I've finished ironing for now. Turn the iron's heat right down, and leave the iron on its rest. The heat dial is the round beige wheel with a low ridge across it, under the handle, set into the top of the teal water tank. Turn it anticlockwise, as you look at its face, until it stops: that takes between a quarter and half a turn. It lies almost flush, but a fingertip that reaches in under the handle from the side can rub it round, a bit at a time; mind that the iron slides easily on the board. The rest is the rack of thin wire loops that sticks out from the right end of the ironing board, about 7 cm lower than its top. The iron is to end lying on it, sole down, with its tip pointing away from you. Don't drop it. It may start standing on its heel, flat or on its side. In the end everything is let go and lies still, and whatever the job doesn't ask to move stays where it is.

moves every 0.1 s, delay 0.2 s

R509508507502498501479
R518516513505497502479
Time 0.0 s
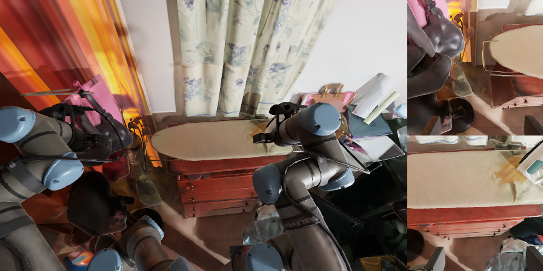C552 R561644360498588547600500505088 L398640354498587550600499505087

R534529523508495504480
R541536528510493504500
R548541533511492505500
R546541532511492504500
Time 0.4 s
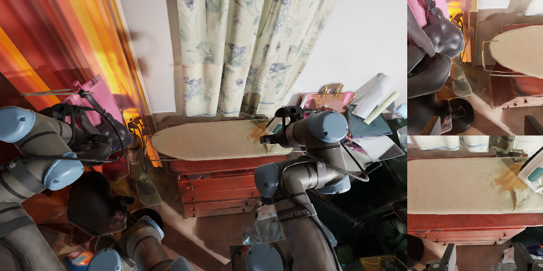C552 R571652366492583554599503511067 L398640354498587550600499505087

R547541532511493505500
R547541532512493504500
R547541532512493505500
R546540532512493504500
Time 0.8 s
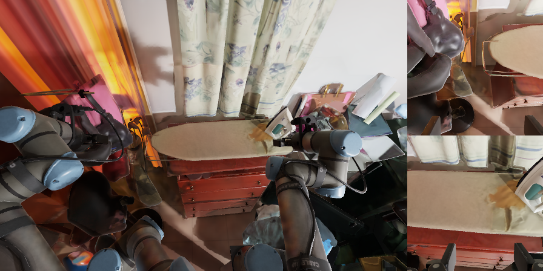C552 R589667378482574565598506521067 L398640354498587550600499505087

R546541532512493504500
R547541532512493504500
R547540533513494504500
R547539533513494504500
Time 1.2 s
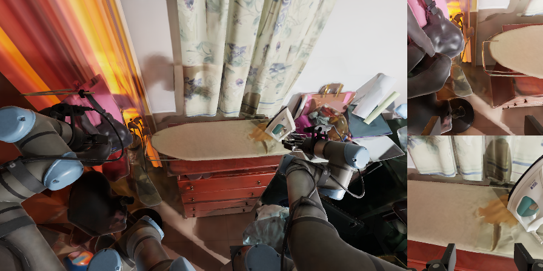C552 R605682389472562573595506531067 L398640354498587550600499505087

R547540532513494504500
R547540532512494504500
R546540533513494504500
R545541534513495503500
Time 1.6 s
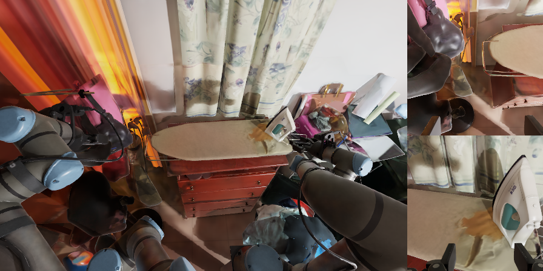C552 R623696400464548580592505539067 L398640354498587550600499505087

R538541539512495503500
R530540544511496503500
R510530540506497502500
R496519531503499501500
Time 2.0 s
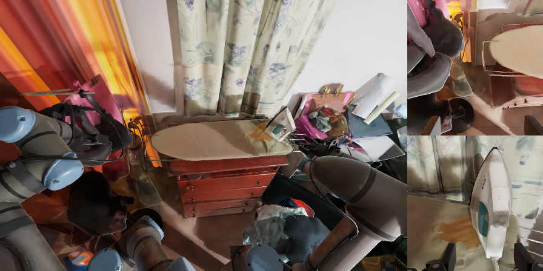C552 R637710414457534584589502545067 L398640354498587550600499505087

R490507516
R497503507
hold
hold
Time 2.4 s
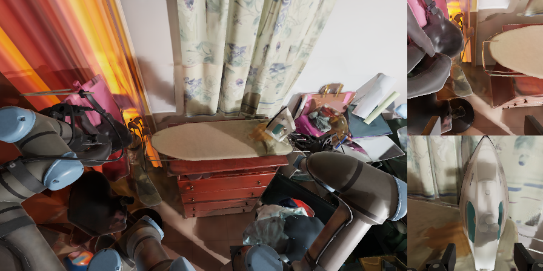C552 R636715422456531584589502546067 L398640354498587550600499505087

R499502506
R497505511
R494508518
R493510520500501499500
R492510522
R492510521
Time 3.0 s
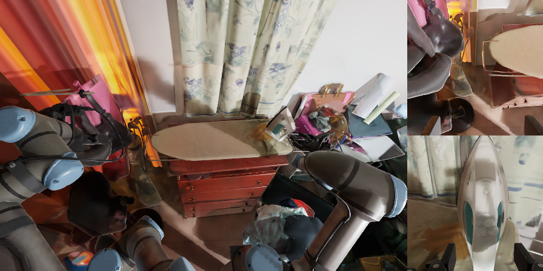C552 R635717427456531584589501546067 L398640354498587550600499505087

R491509521
R490509521
R489509521
R489509521
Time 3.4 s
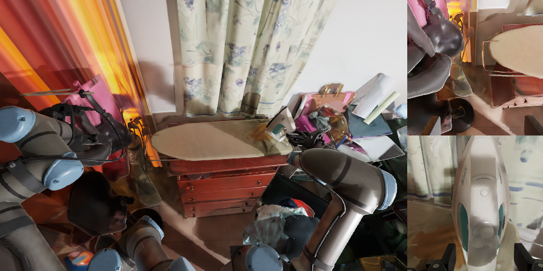C552 R632720434457531585589501545067 L398640354498587550600499505087

R493506514
R496504508
R499502503
R499501503
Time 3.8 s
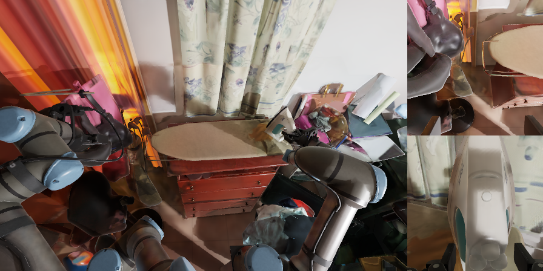C552 R629722440457531585589501545067 L398640354498587550600499505087

R499501502499500500460
R499501501499500500460
R500500500500500500460
R500498500501500499460
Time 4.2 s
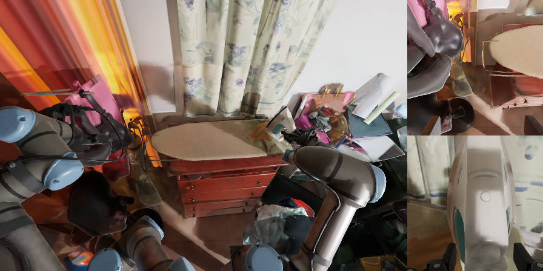C552 R629723441457532584589501545057 L398640354498587550600499505087

R500498500501500499463
R500500500500500500463
R500500500500501500463
hold
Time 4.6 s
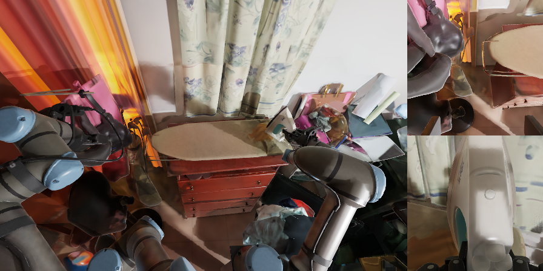C552 R629723441457532584589500545038 L398640354498587550600499505087

hold
hold
hold
hold
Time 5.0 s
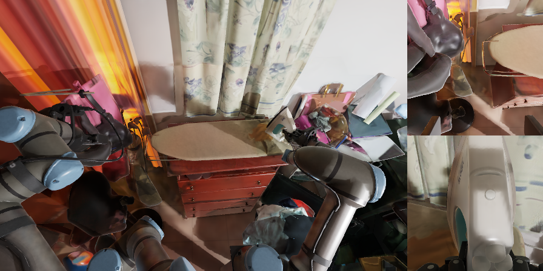C552 R628723441458532585590500545038 L398640354498587550600499505087

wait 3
R498493503497500499490 L511506506502502499500
R496487506494500497490 L523511512503503499500
R491478509490498494490 L542521521506505498500
R487475510488497493490 L551525525508506497500
R481475510486493492490 L557529528509508496500
R477479510485491491490 L557528529509508497500
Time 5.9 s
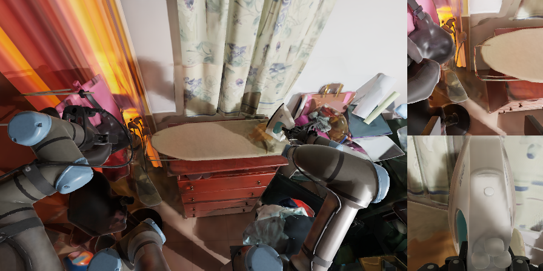C552 R626717444458543580589500546038 L410646360503584555600497500087

R473483509486489491490 L557528529509508497500
R470485509487489491490 L557530529509507497500
R469489507488490491490 L557529529509507497500
R468491507489490491490 L557530529509507497500
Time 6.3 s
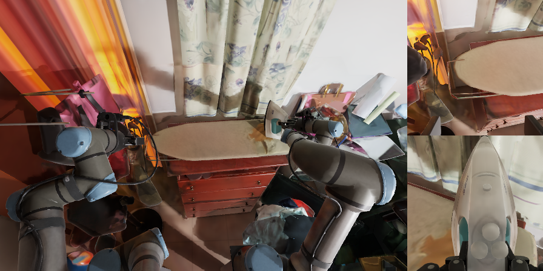C552 R617711447455561565583501556037 L431656370512576564599493489087

R467493505490491491490 L557529528509507497500
R466494505491491491490 L557530528509507497500
R466496503492492491490 L557529528509507498460
R467497503492492492490 L557530528510507498460
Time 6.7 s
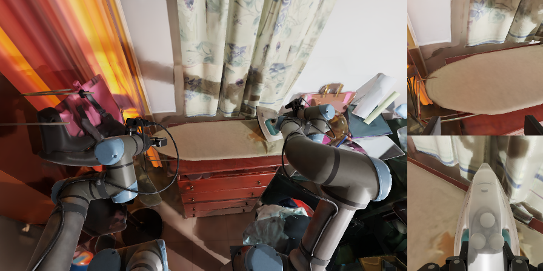C552 R605708450456574550575501566037 L452666381521567571598491480087

R467499503492493493490 L557530528510506498460
R467499503493493493490 L557530528510506497460
R466500502494494492490 L557530529509506498460
R466499501494493492490 L557529529510506498460
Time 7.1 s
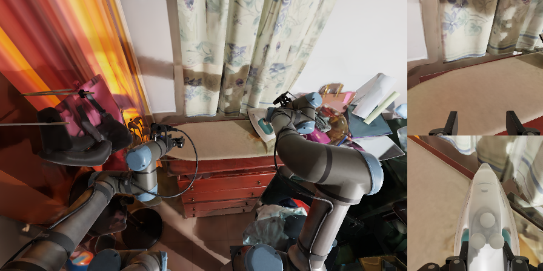C552 R594708451458582539570501572037 L470675389528559576596492472051

R466499501494494492490 L557528529510506498466
R466499501494494493490 L557529528510506498482
R466499501495495493490 L557529529510506498493
R466499501495494494490 L557529529510506498500
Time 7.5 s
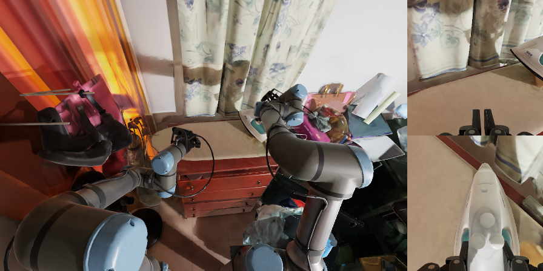C552 R580708451465589528563501578037 L493687400536546581592493462001

R466500500496494493490 L557529529511505498500
R466502500496495493490 L557529528511505498500
R469509499494493491490 L556531529510505498500
R472513499493492489490 L555532531509505498500
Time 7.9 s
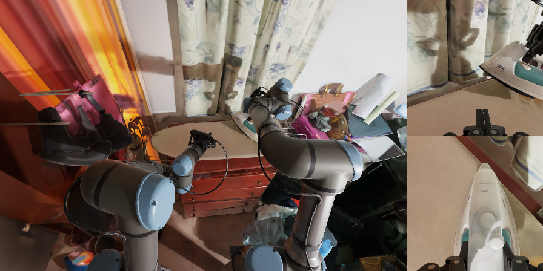C552 R568709452471594520557500582037 L514697410543534584589496455001

R476521499492492487490 L551534533508504499500
R478527499492495487490 L549535535507503499500
R480529499492498487490 L543539538504502500500
R480529499493499487490 L539541541
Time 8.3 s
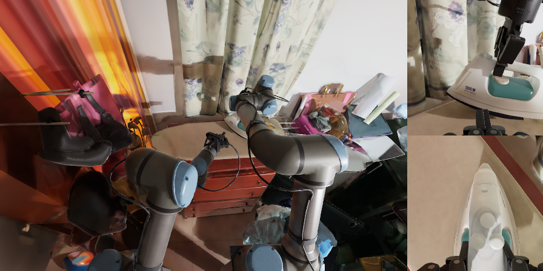C552 R558715451484598509550500587037 L533709422548524584587499450001

R485522499495500490490 L528535534
R490515500497500494490 L521527526
R496507500 L510514512
R498504499 L505506505
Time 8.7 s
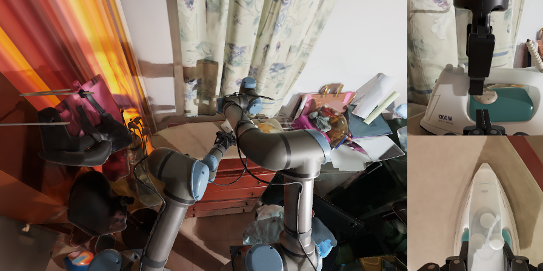C552 R553722451496600502549500587037 L545721434549523584586500450001

hold
R501502500
R501502500
R501502500
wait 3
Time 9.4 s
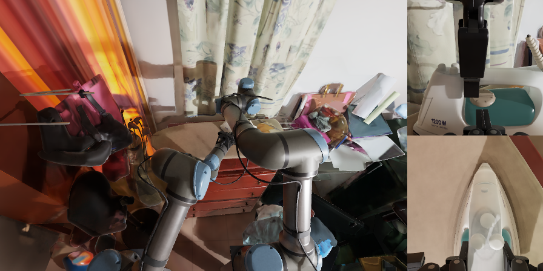C552 R552723451497600502549500587037 L546722435549523584586500450001

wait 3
R500500500500500500520
R500500500500500500520
R500500500500500500520
R500500499499500500512
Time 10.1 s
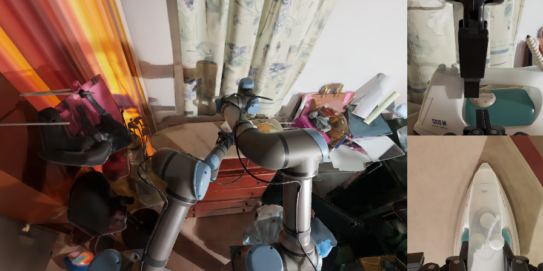C552 R552723451497600502549500587044 L546722435549523584586500450001

hold
hold
hold
hold
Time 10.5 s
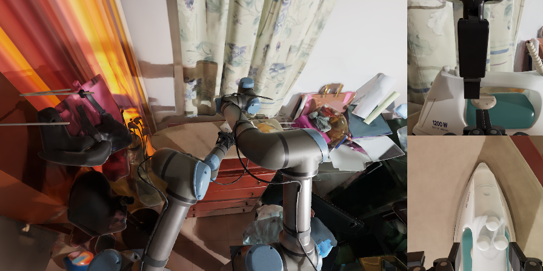C552 R552723451497600501549501587056 L546722435549523584586500450001

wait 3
R505501497500500499500
R510500495499500498500
R518499491498500496500
R522496490498500495500
R524496489498501495500
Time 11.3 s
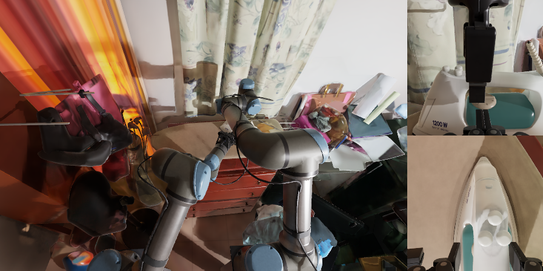C552 R554724450498600500549501587056 L546722435549523584586500450001

R525497488498501495500
R520497490498500496500
R515497492499500497500
R507497497500500498460
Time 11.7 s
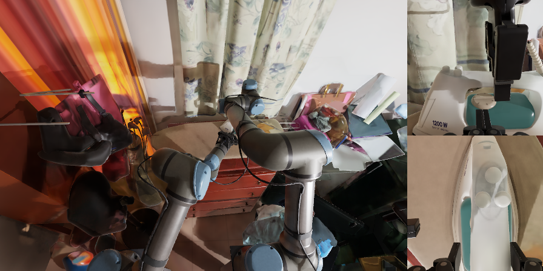C552 R564724445505600496550501586056 L546722435549523584586500450001

R503497499500500499460
R501497501500500500460
R499498500500500500460
R499498502501500500460
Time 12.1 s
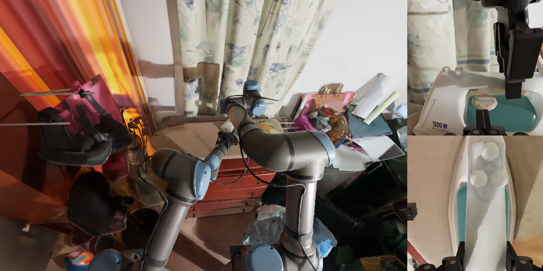C552 R566724444506600495550501587043 L546722435549523584586500450001

R500498502501500500460
R500498501
R500498500
R500498500
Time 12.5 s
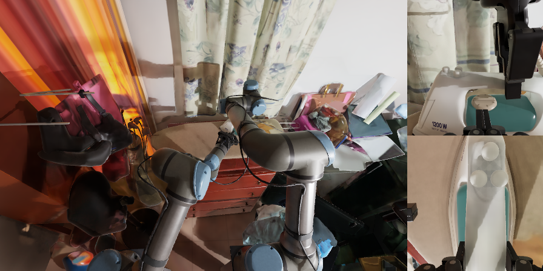C552 R565723444506600495550501587043 L546722435549523584586500450001

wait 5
L501502505
L503503510
L505505517
L505508519499499500500
L506508521
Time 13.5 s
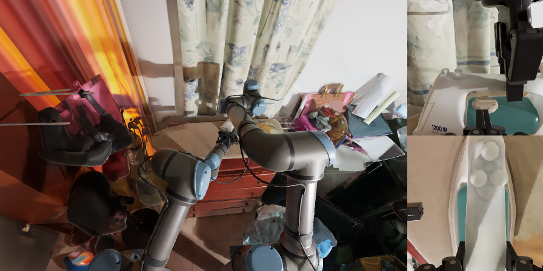C552 R565723444506600496550501587043 L547722438549523584586500450001

L506508521
L508507520
L508506520
L507504515
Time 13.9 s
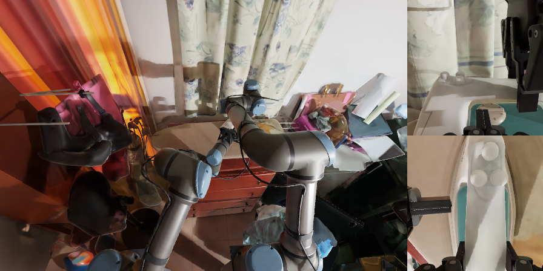C552 R565723444506600496550501587043 L550724445548523584587500450001

L505504510
L502503504
L500503502
L500502500
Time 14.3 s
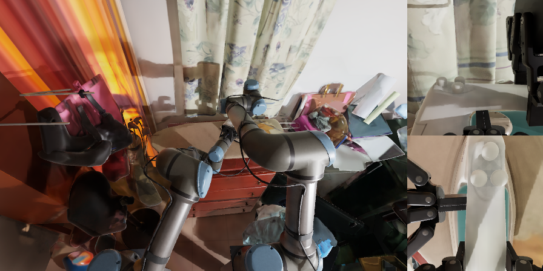C552 R565723444506600496550500587043 L552725449548523584587500450001

L500502500
L500502500
L500502500
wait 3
L500502501499500500500
L500503501
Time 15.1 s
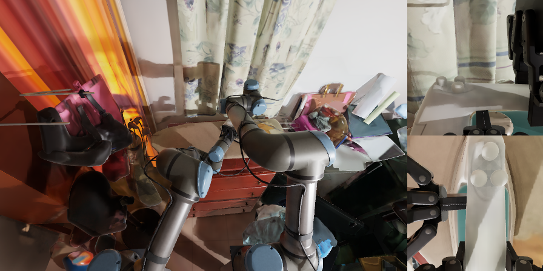C552 R565723444506600496550501587043 L552725449548523584587500450001

L501503499
L501502497
L502501495
L503501494
L504500495
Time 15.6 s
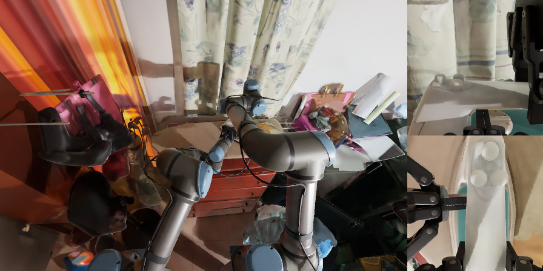C552 R565723444506600496550501587043 L553726449548524584587499450001

L505499495
L505500496
L505500496
L504500498
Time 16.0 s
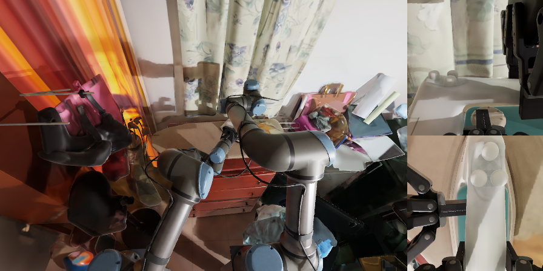C552 R565723444506600496550501587043 L554726447548524584587499450001

L504501498
L504501498
L503502498
L504502498
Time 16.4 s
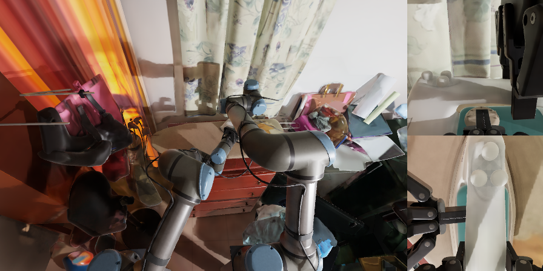C552 R565723444506600496550501587043 L555726446548524584587499450001

L503502499
L503502499
L503502499
L503502499
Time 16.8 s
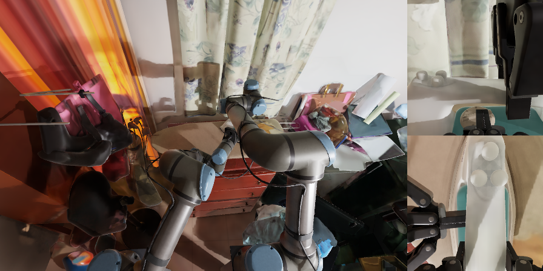C552 R565723444506600496550501587043 L556726446548524584587499450001

L502502499
L502503499
L502503500
L503503500
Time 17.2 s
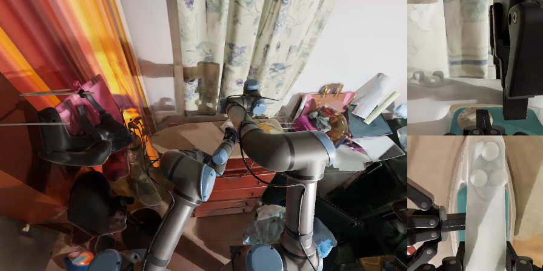C552 R565723444506600496550501587043 L557726446548524584587499450001

L503503500
L503503499
L503504499
L502504499
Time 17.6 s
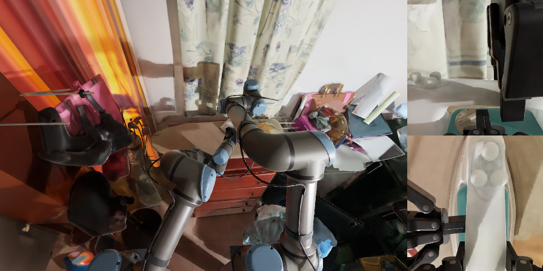C552 R565723444506600496550500587043 L558726446548523584587499450001

L501504499
L500504500
L500504500
L500504500
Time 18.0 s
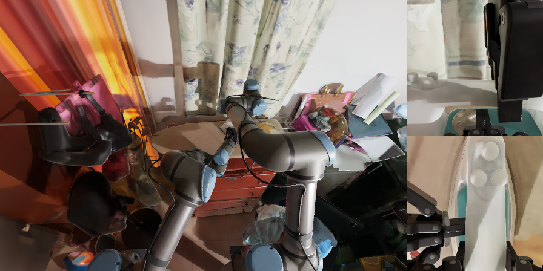C552 R565723444506600496550501587043 L559726446548523584587499450001

L500500500
hold
L500500499
L499499499
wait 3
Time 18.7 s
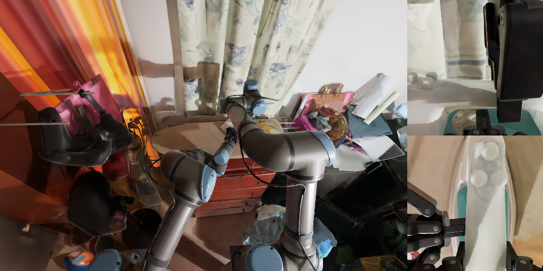C552 R565723444506600496550501587043 L559726445548524584587499450001

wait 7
L500497499501500499500
L499494498
L497494495
L496497492
L491499492
L488499493
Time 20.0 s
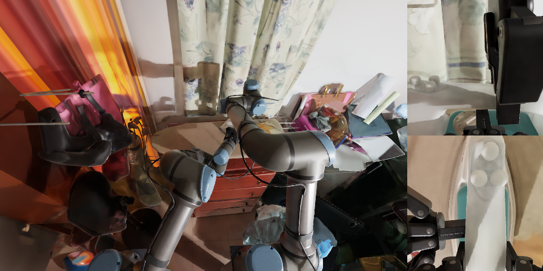C552 R565723444506600496550501587043 L558725444548523584587499450001

L482499502
L479500510
L487500516
L498501516
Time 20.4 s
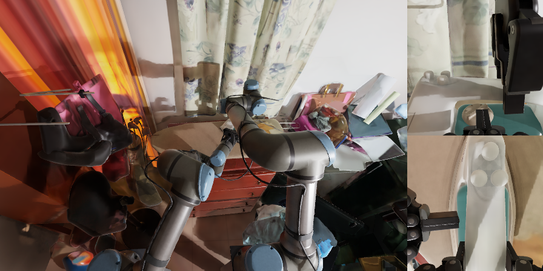C552 R565723444506600496550501587043 L552724444548523584587499451001

L507501513
L506504510
L503502505
L502501502
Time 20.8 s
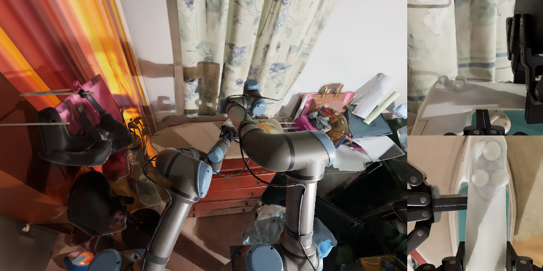C552 R565723444506600496550500587043 L552724449548523584587499451001

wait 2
L501503500500501501500
L502505501
L502506499
L502506497
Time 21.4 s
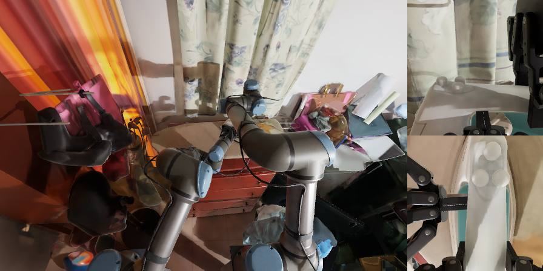C552 R565723444506600496550501587043 L552725450549523584587499450001

L503505494
L504504494
L505503494
L505503495
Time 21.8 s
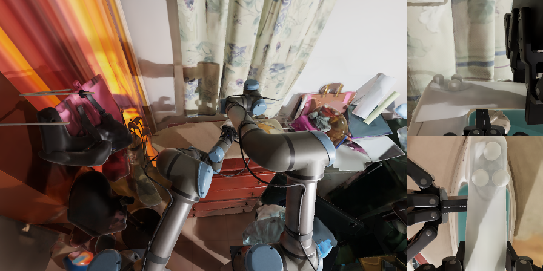C552 R565723444506600496550501587043 L553726448549523584587499450001

L505502496
L505502497
L505503497
L506503497
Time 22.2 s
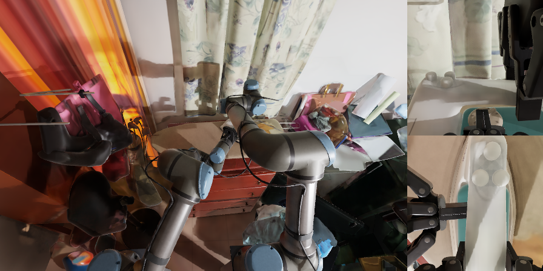C552 R565723444506600496550501587043 L554726447549524584587499450001

L504504497
L504504498
L504504498
L504504499
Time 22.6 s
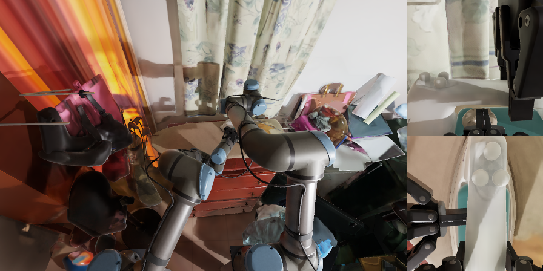C552 R565723444506600496550501587043 L556726446549523584587500450001

L504504499
L503504499
L504504498
L503504499
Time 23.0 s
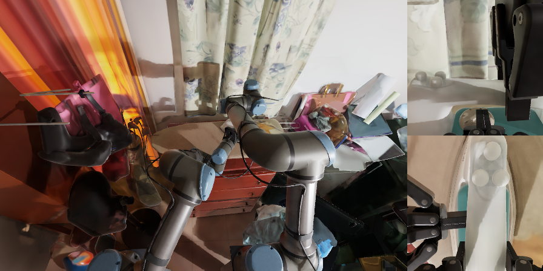C552 R565723444506600496550501587043 L557726446549523584587500450001

L503504499
L503504499
L504505499
L504505499
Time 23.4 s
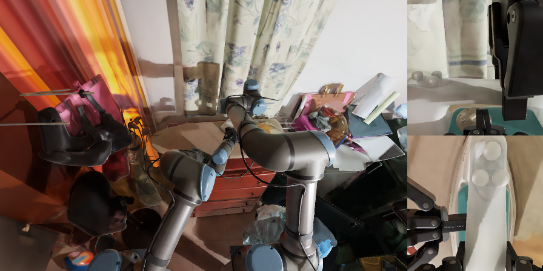C552 R565723444506600496550501587043 L557726446549523584587500450001

L504505499
L503505499
L503506499
L502505499
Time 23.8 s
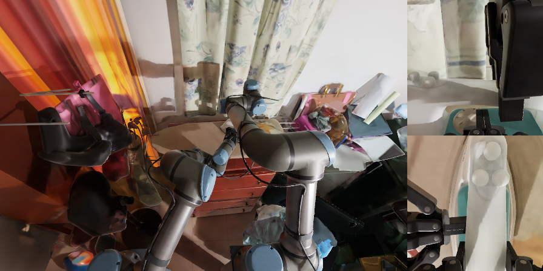C552 R565723444506600496550501587043 L559726446549523584587500450001

L501505499
L501506499
L500506500
L500500500
hold
L500499499
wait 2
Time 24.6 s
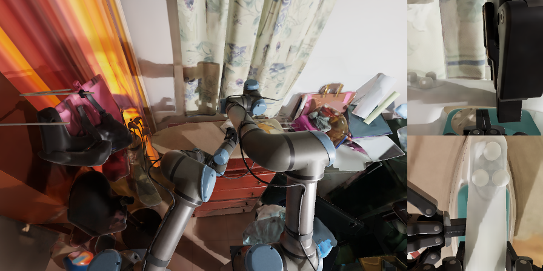C552 R565723444506600496550501587043 L559726446549524584586499450001

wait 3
L500498499
L499495499500499499500
L497495495
L496497492
L491499490
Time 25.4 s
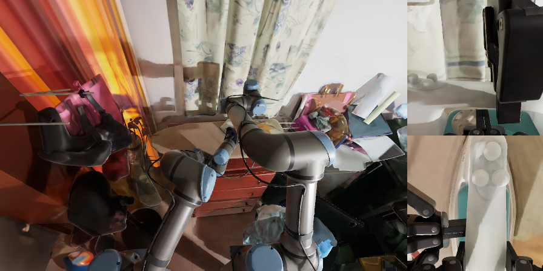C552 R565723444506600496550501587043 L558725445548523584587499451001

L487499492
L480499502
L477500511
L486500517
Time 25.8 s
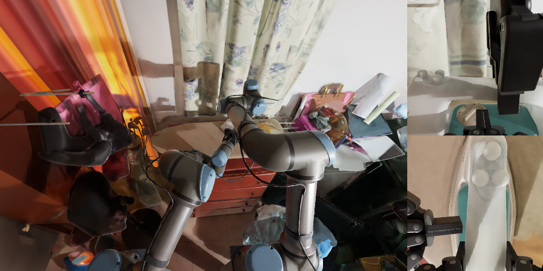C552 R565723444506600496550501587043 L554725442548523584587499451001

L498501516
L506501513
L505504510
L502503505
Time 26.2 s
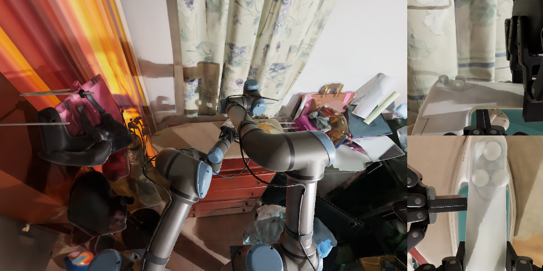C552 R565723444506600496550501587043 L552724448548523584587499451001

L501502503
hold
hold
hold
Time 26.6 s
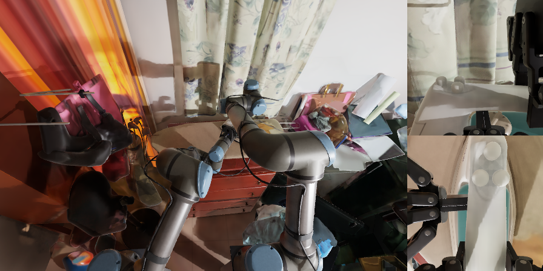C552 R565723444506600496550501587043 L552725450548523584587499451001

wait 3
L500503500
L500505500500501501500
L501504499
L501502497
L502502495
L504503493
L505503494
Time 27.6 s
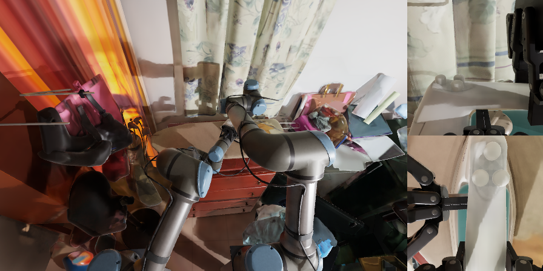C552 R565723444506600496550501587043 L552726449549523584587500450001

L506502494
L505503495
L506503495
L505503496
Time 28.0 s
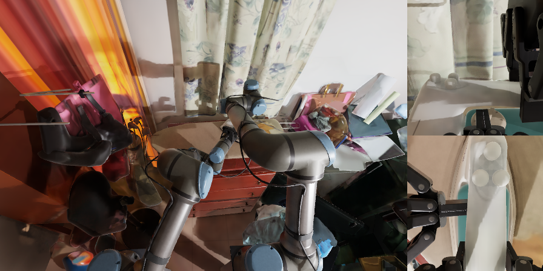C552 R565723444506600496550501587043 L554726447549523584587500450001

L505503496
L504503497
L504503498
L505503498
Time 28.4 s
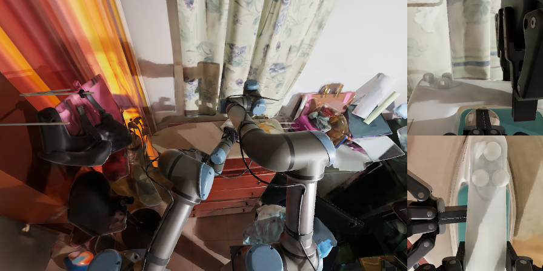C552 R565723444506600496550501587043 L555726447549523584587500450001

L504503498
L504503498
L503504498
L504504498
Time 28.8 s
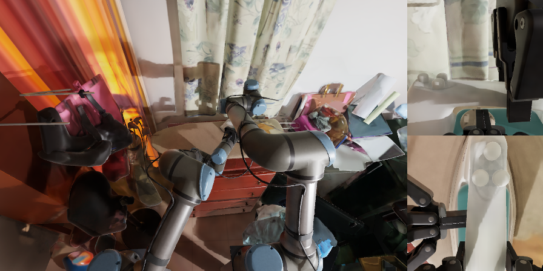C552 R565723444506600496550501587043 L556726446549523584587500450001

L502504499
L503504499
L503504499
L503504499
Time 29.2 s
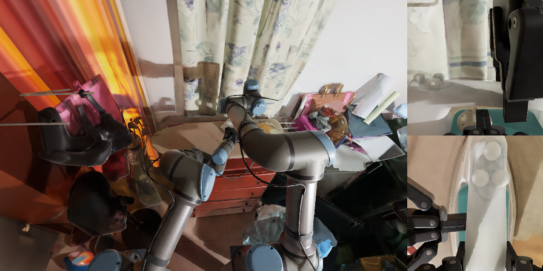C552 R565723444506600496550501587043 L557726446549523584586500450001

L503504499
L503504499
L503503499
L502503499
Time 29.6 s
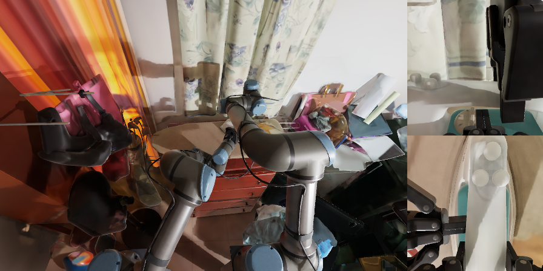C552 R565723444506600496550501587043 L558726446549523584586500450001

L501503499
L501503499
L500503499
L500503500
L500500500
hold
hold
L500499499
L500498499
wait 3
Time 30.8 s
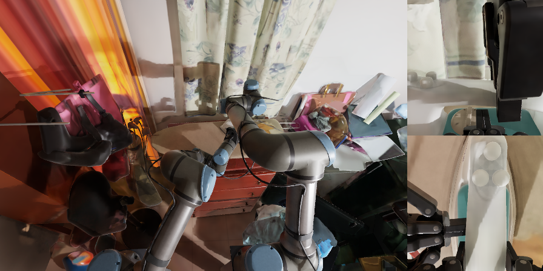C552 R565723444506600496550501587043 L559726445549524584586500450001

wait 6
L499498499
L499495499
L497495495
L496497492
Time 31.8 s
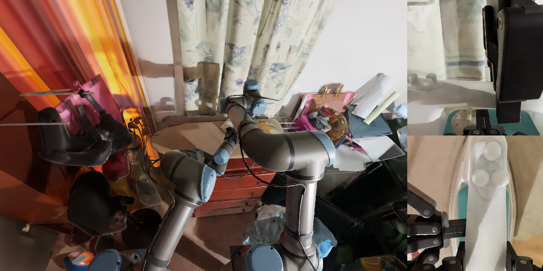C552 R565723444506600496550501587043 L559725445549524584586499450001

L490499491
L486498493
L480499502
L477499511
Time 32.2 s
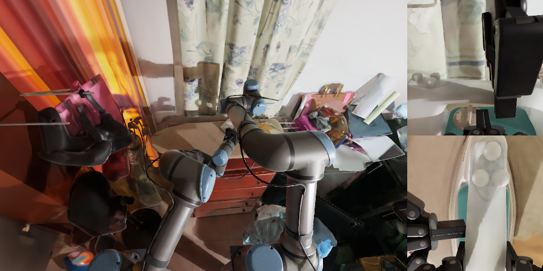C552 R565723444506600496550501587043 L556725442549524584587499450001

L486501517
L497501517
L506501514
L505504510
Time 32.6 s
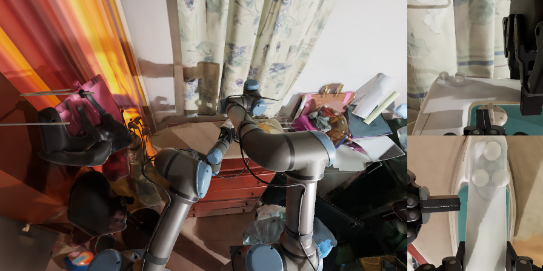C552 R565723444506600496550501587043 L551724447549523584587499450001

L503502506
L501501503
hold
hold
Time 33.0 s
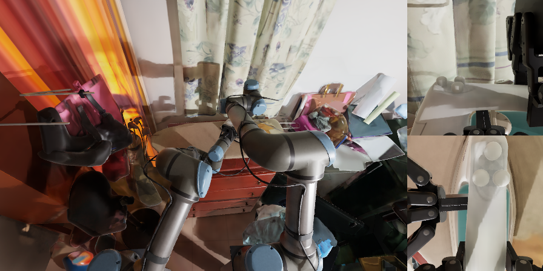C552 R566723444506600496550501587043 L552725449549524584587499450001

hold
L500502501500499499500
L500505501
L501505499
L501505497
L503504495
L503504494
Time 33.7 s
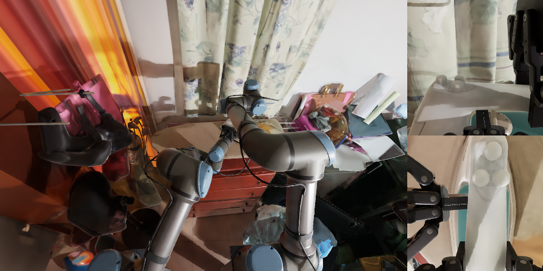C552 R565723444506600496550501587043 L553725449548523584587499451001

L505503494
L504504495
L505503496
L505503496
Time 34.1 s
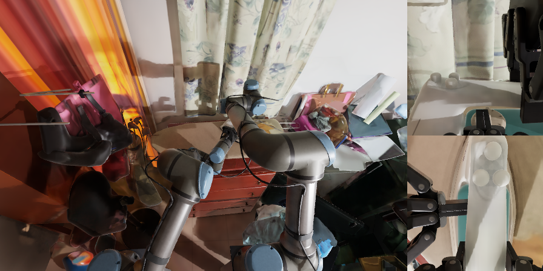C552 R565723444506600496550501587043 L554726448548523585587499451001

L504504497
L504504497
L503504498
L504504498
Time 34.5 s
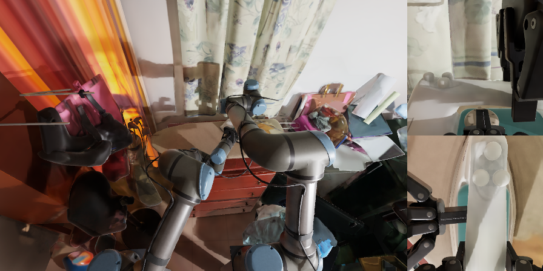C552 R565723444506600496550501587043 L555726447548523585587499451001

L503504499
L504505499
L503505499
L503505498
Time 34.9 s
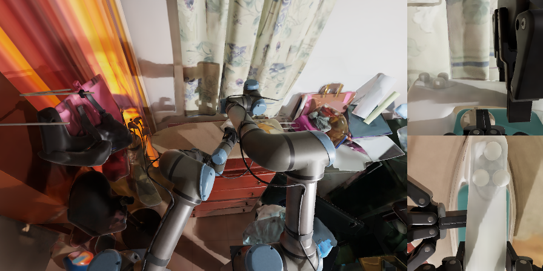C552 R565723444506600496550501587043 L556726446548523585587499451001

L503505498
L503506498
L503505499
L502505499
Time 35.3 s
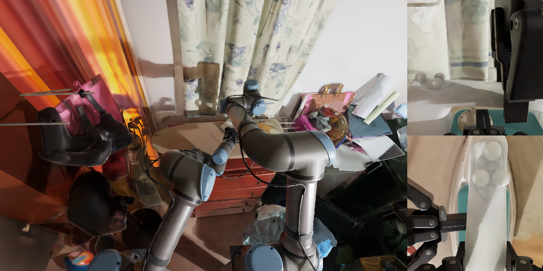C552 R565723444506600496550501587043 L557726446548523585587499451001

L503506499
L503506499
L503506499
L502505500
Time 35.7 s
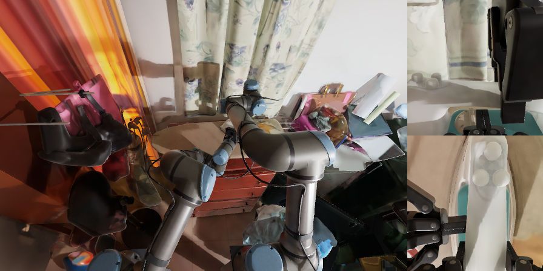C552 R565723444506600496550501587043 L558726446548523585587499451001

L501505500
L501504500
L500504499
L500505500
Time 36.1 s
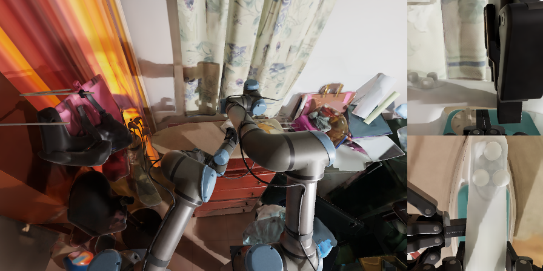C552 R565723444506600496550501587043 L559726446548523584587499451001

L500505500
L500500500
hold
L500499500
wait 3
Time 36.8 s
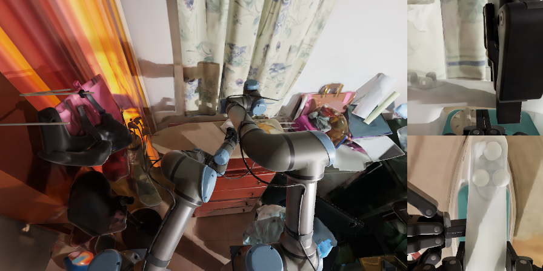C552 R565723444506600496550501587043 L559726446548523584587499451001

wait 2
L499497499
L499495498
L497495495
L496497492
L492497486
L490496482
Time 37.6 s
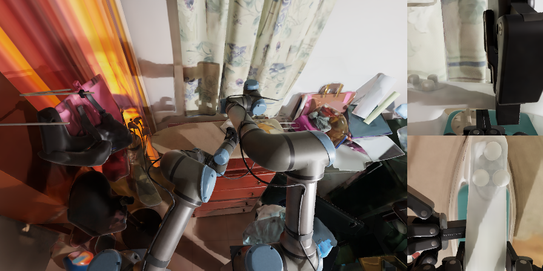C552 R565723444506600496550501587043 L558725444548524584587499451001

L488494477
L487494476
L489495480
L492496485
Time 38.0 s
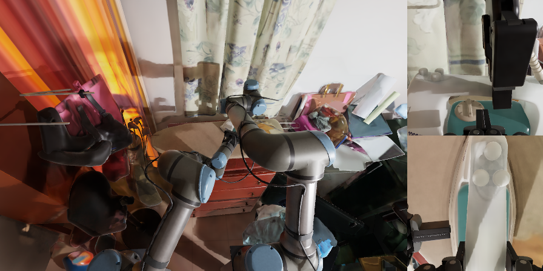C552 R565723444506600496550501587043 L554724437548524584587499451001

L496497493
L498498497
hold
hold
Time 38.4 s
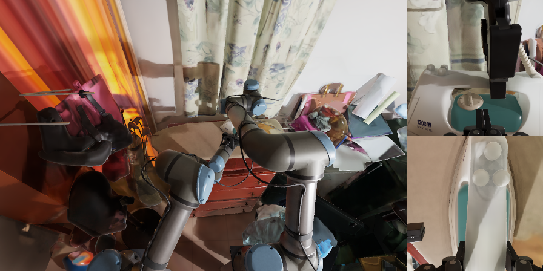C552 R565723444506600496550501587043 L552723433548524584587499451001

hold
R504492500500501500490 L492495484
R509483500500503500490 L483491469
R524471499501507500490 L470480459
R536466498502510501490 L465473461
R549474496502514501490 L458464469
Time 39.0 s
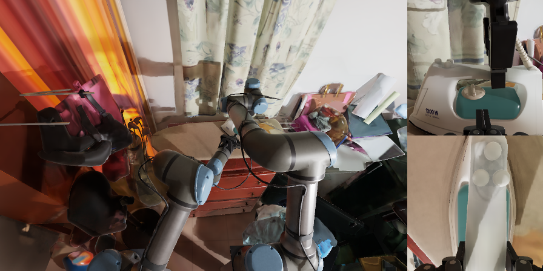C552 R568720444506600495552501585043 L548721426548523584587499451001

R554485496502515502490 L458460475
R558496496502517502490 L456457480
R558498496502516502490 L457458480
R558499496502517502490 L456458480
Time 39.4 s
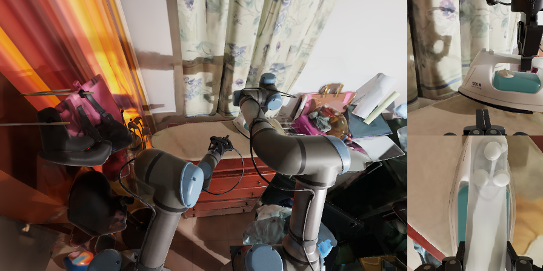C552 R587712442504600497567500574043 L531706415548523584587499451001

R558500496501516502490 L457458481
R558500496501517502490 L465466485
R557501496501516502490 L474475489
R558501495501517502490 L487489495
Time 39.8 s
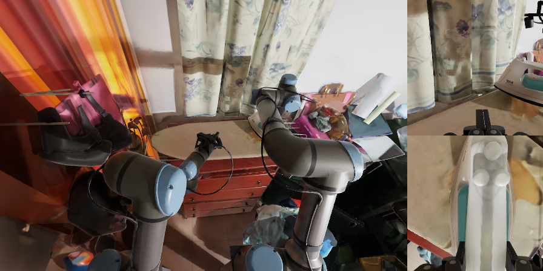C552 R608711440501600499581500558043 L515691408548523584587499451001

R558501496501516502490 L495495497
R558501496501517502490
R557501496501516502490
R558501496501517503490
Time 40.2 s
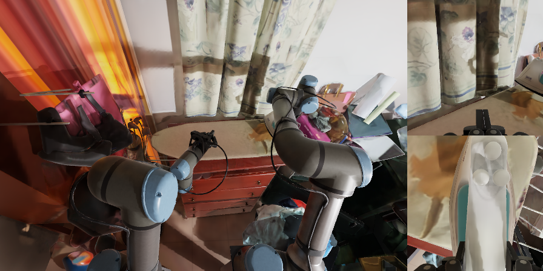C552 R629711438499600500591501541043 L512688407548523584587499451001

R558501496500516503490
R558504496500516503490
R557507495500516502490
R546525496500513502490
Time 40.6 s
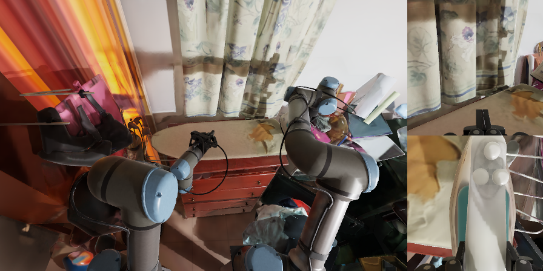C552 R651711436496600502598503521043 L512688407548523584587499451001

R535539497500510502490
R519554499500504501490
R511557500
R503548500
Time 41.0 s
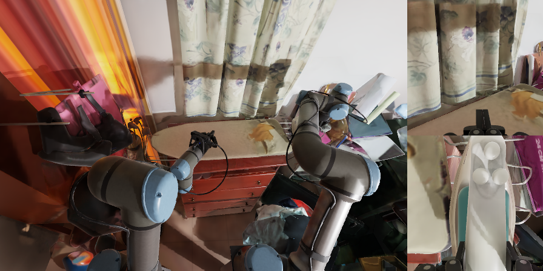C552 R665722434495600503600505508043 L512688407548523584587499451001

R502535500
R502517499
R501509499
R500502499
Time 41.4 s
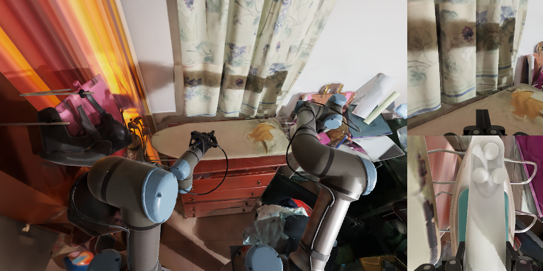C552 R666736435495600503600505508043 L512688407548523584587499451001

R500502499
R500502499
hold
hold
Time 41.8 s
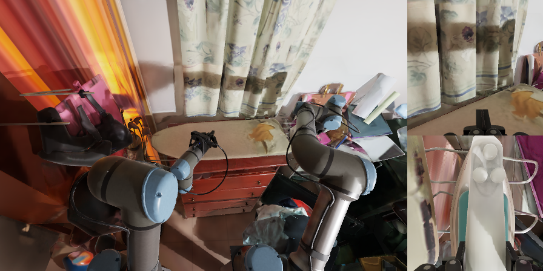C552 R666736434495600503600505508043 L512688407548523584587499451001

hold
hold
hold
hold
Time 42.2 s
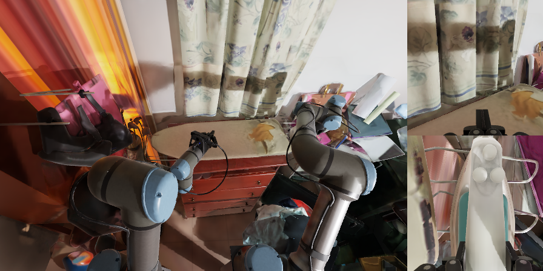C552 R666737434495600503600505508043 L512688407548523584587499451001

hold
R500501500
R501501500
R502501500
R503501500
R503500501
R503500500
R503500500
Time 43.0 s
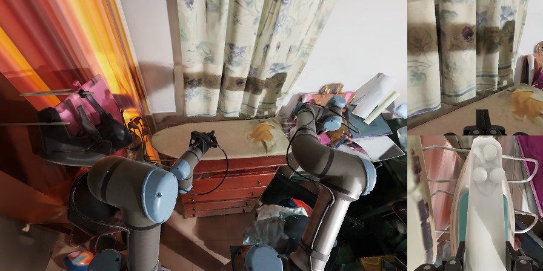C552 R667737434495600502600505508043 L512688407548523584587499451001

R503500500
R502500500
R502500500
R502500500
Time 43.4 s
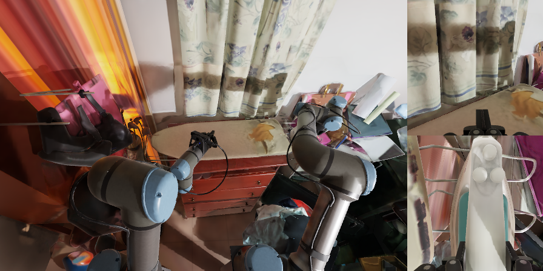C552 R668738434495600503600505508043 L512688407548523584587499451001

R503501500
R502500501
R501501501
R500501501
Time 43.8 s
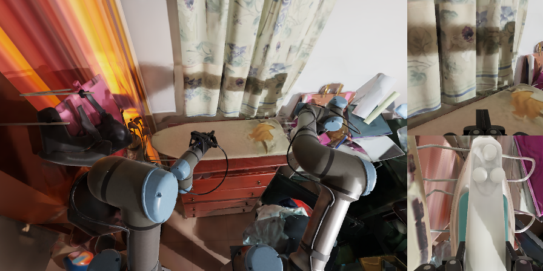C552 R669738434495600502600505508043 L512688407548523584587499451001

R500502501
R500502501
R500503500
hold
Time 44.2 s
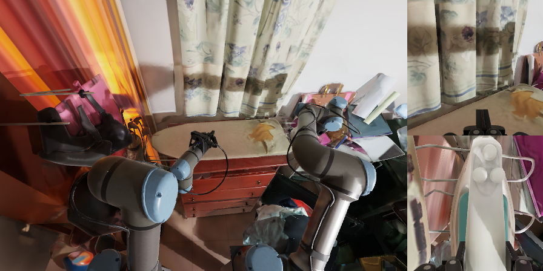C552 R669739434495600503600505508043 L512688407548523584587499451001

hold
R500502500
R500503500
R500504500
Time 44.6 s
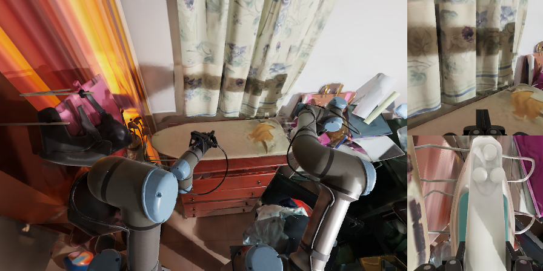C552 R669739434495600503600505508043 L512688407548523584587499451001

R500503500
R500503500
R500503499
R500503500
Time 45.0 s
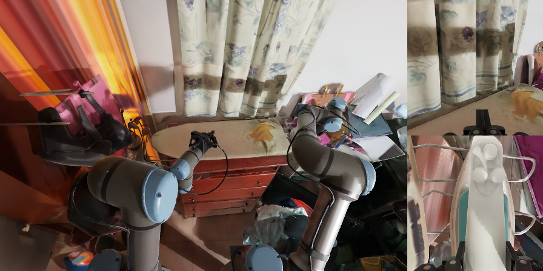C552 R669740434495600503600505508043 L512688407548523584587499451001

R499503500
R499503500
R500503500
R500502500
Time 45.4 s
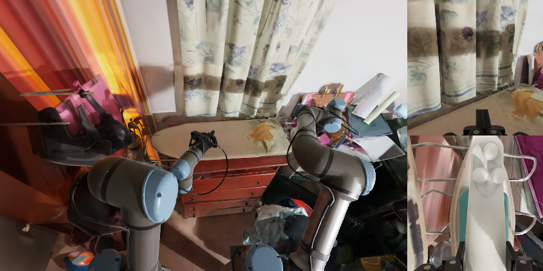C552 R669741434495600503600505508043 L512688407548523584587499451001

R500501501
R500502501
R500502501
R500503500
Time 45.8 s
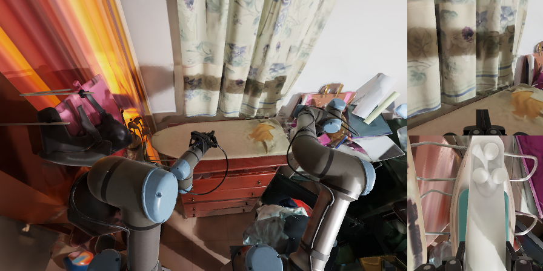C552 R669742434495600503600505508043 L512688407548523584587499451001

R499504500
R499503500
R500500500
hold
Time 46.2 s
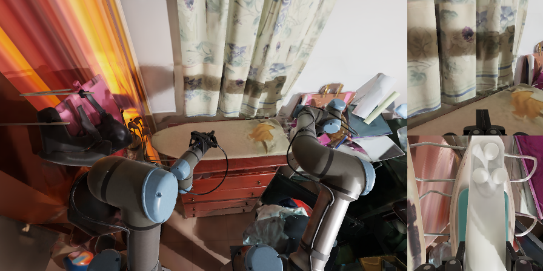C552 R669742434495600503600505508043 L512688407548523584587499451001

hold
hold
hold
R500503500
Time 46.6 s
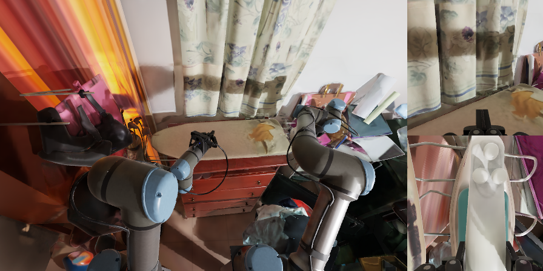C552 R669742434495600503600505508043 L512688407548523584587499451001

R500505500
R500505500500500500524
R500504500500500500524
R499504499500500500524
R499503499500500500517
hold
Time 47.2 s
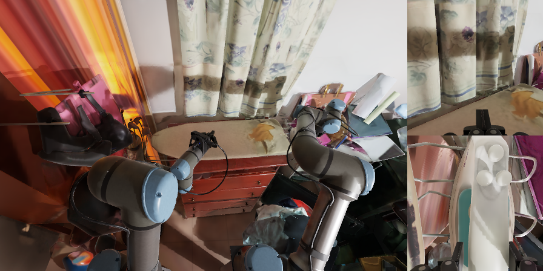C552 R669743434495600503600505508063 L512688407548523584587499451001

hold
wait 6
R501489500
R501479500
R502463498
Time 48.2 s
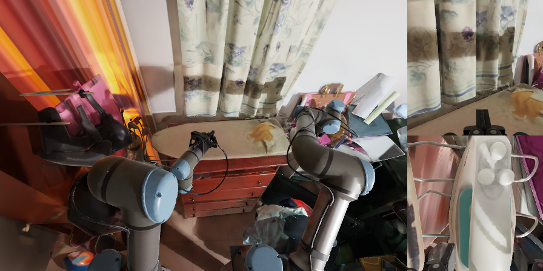C552 R669743434495600503600505508067 L512688407548523584587499451001

R502455496
R499450490
R496451486
R492454479
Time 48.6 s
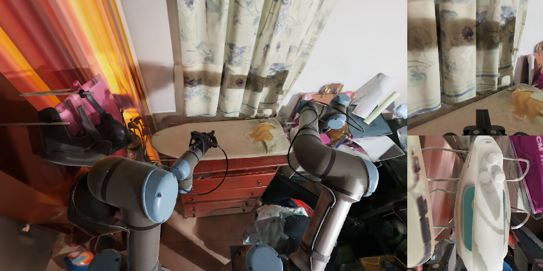C552 R669728433495600503600505508067 L512688407548523584587499451001

R490457475
R490467478
R493475483
R497488492
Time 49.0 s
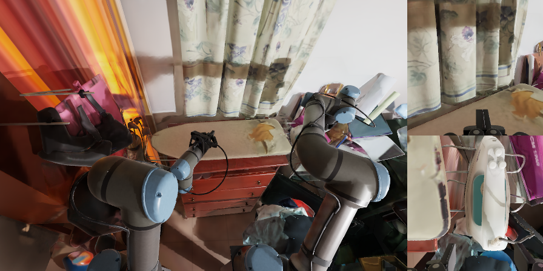C552 R666714426495600503600505508067 L512688407548523584587499451001

R499495496
hold
hold
hold
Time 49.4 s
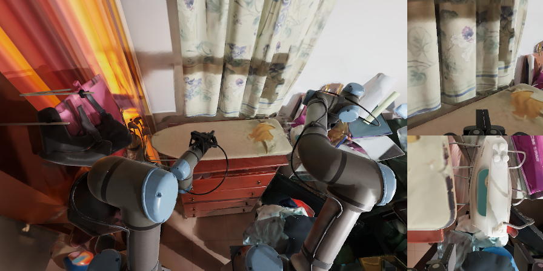C552 R664709423495600503600505508067 L512688407548523584587499451001

hold
hold
hold
hold
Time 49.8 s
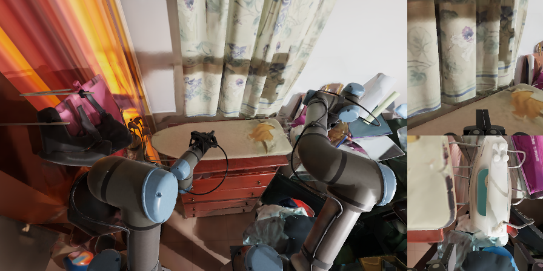C552 R664709423495600503600505508067 L512688407548523584587499451001

hold
hold
hold
hold
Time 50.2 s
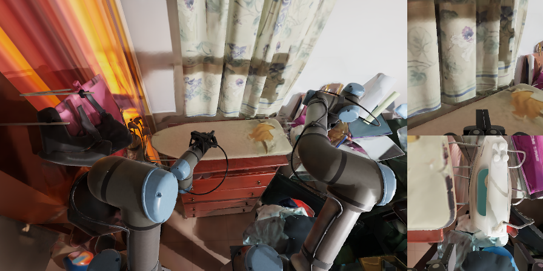C552 R664709423495600503600505508067 L512688407548523584587499451001

hold
hold
hold
hold
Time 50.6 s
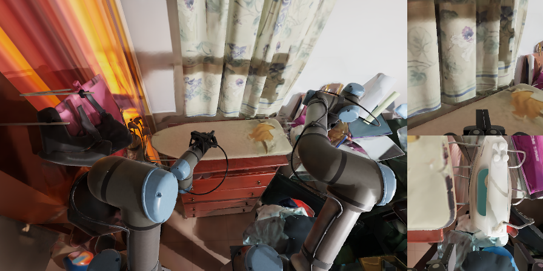C552 R664709423495600503600505508067 L512688407548523584587499451001

done
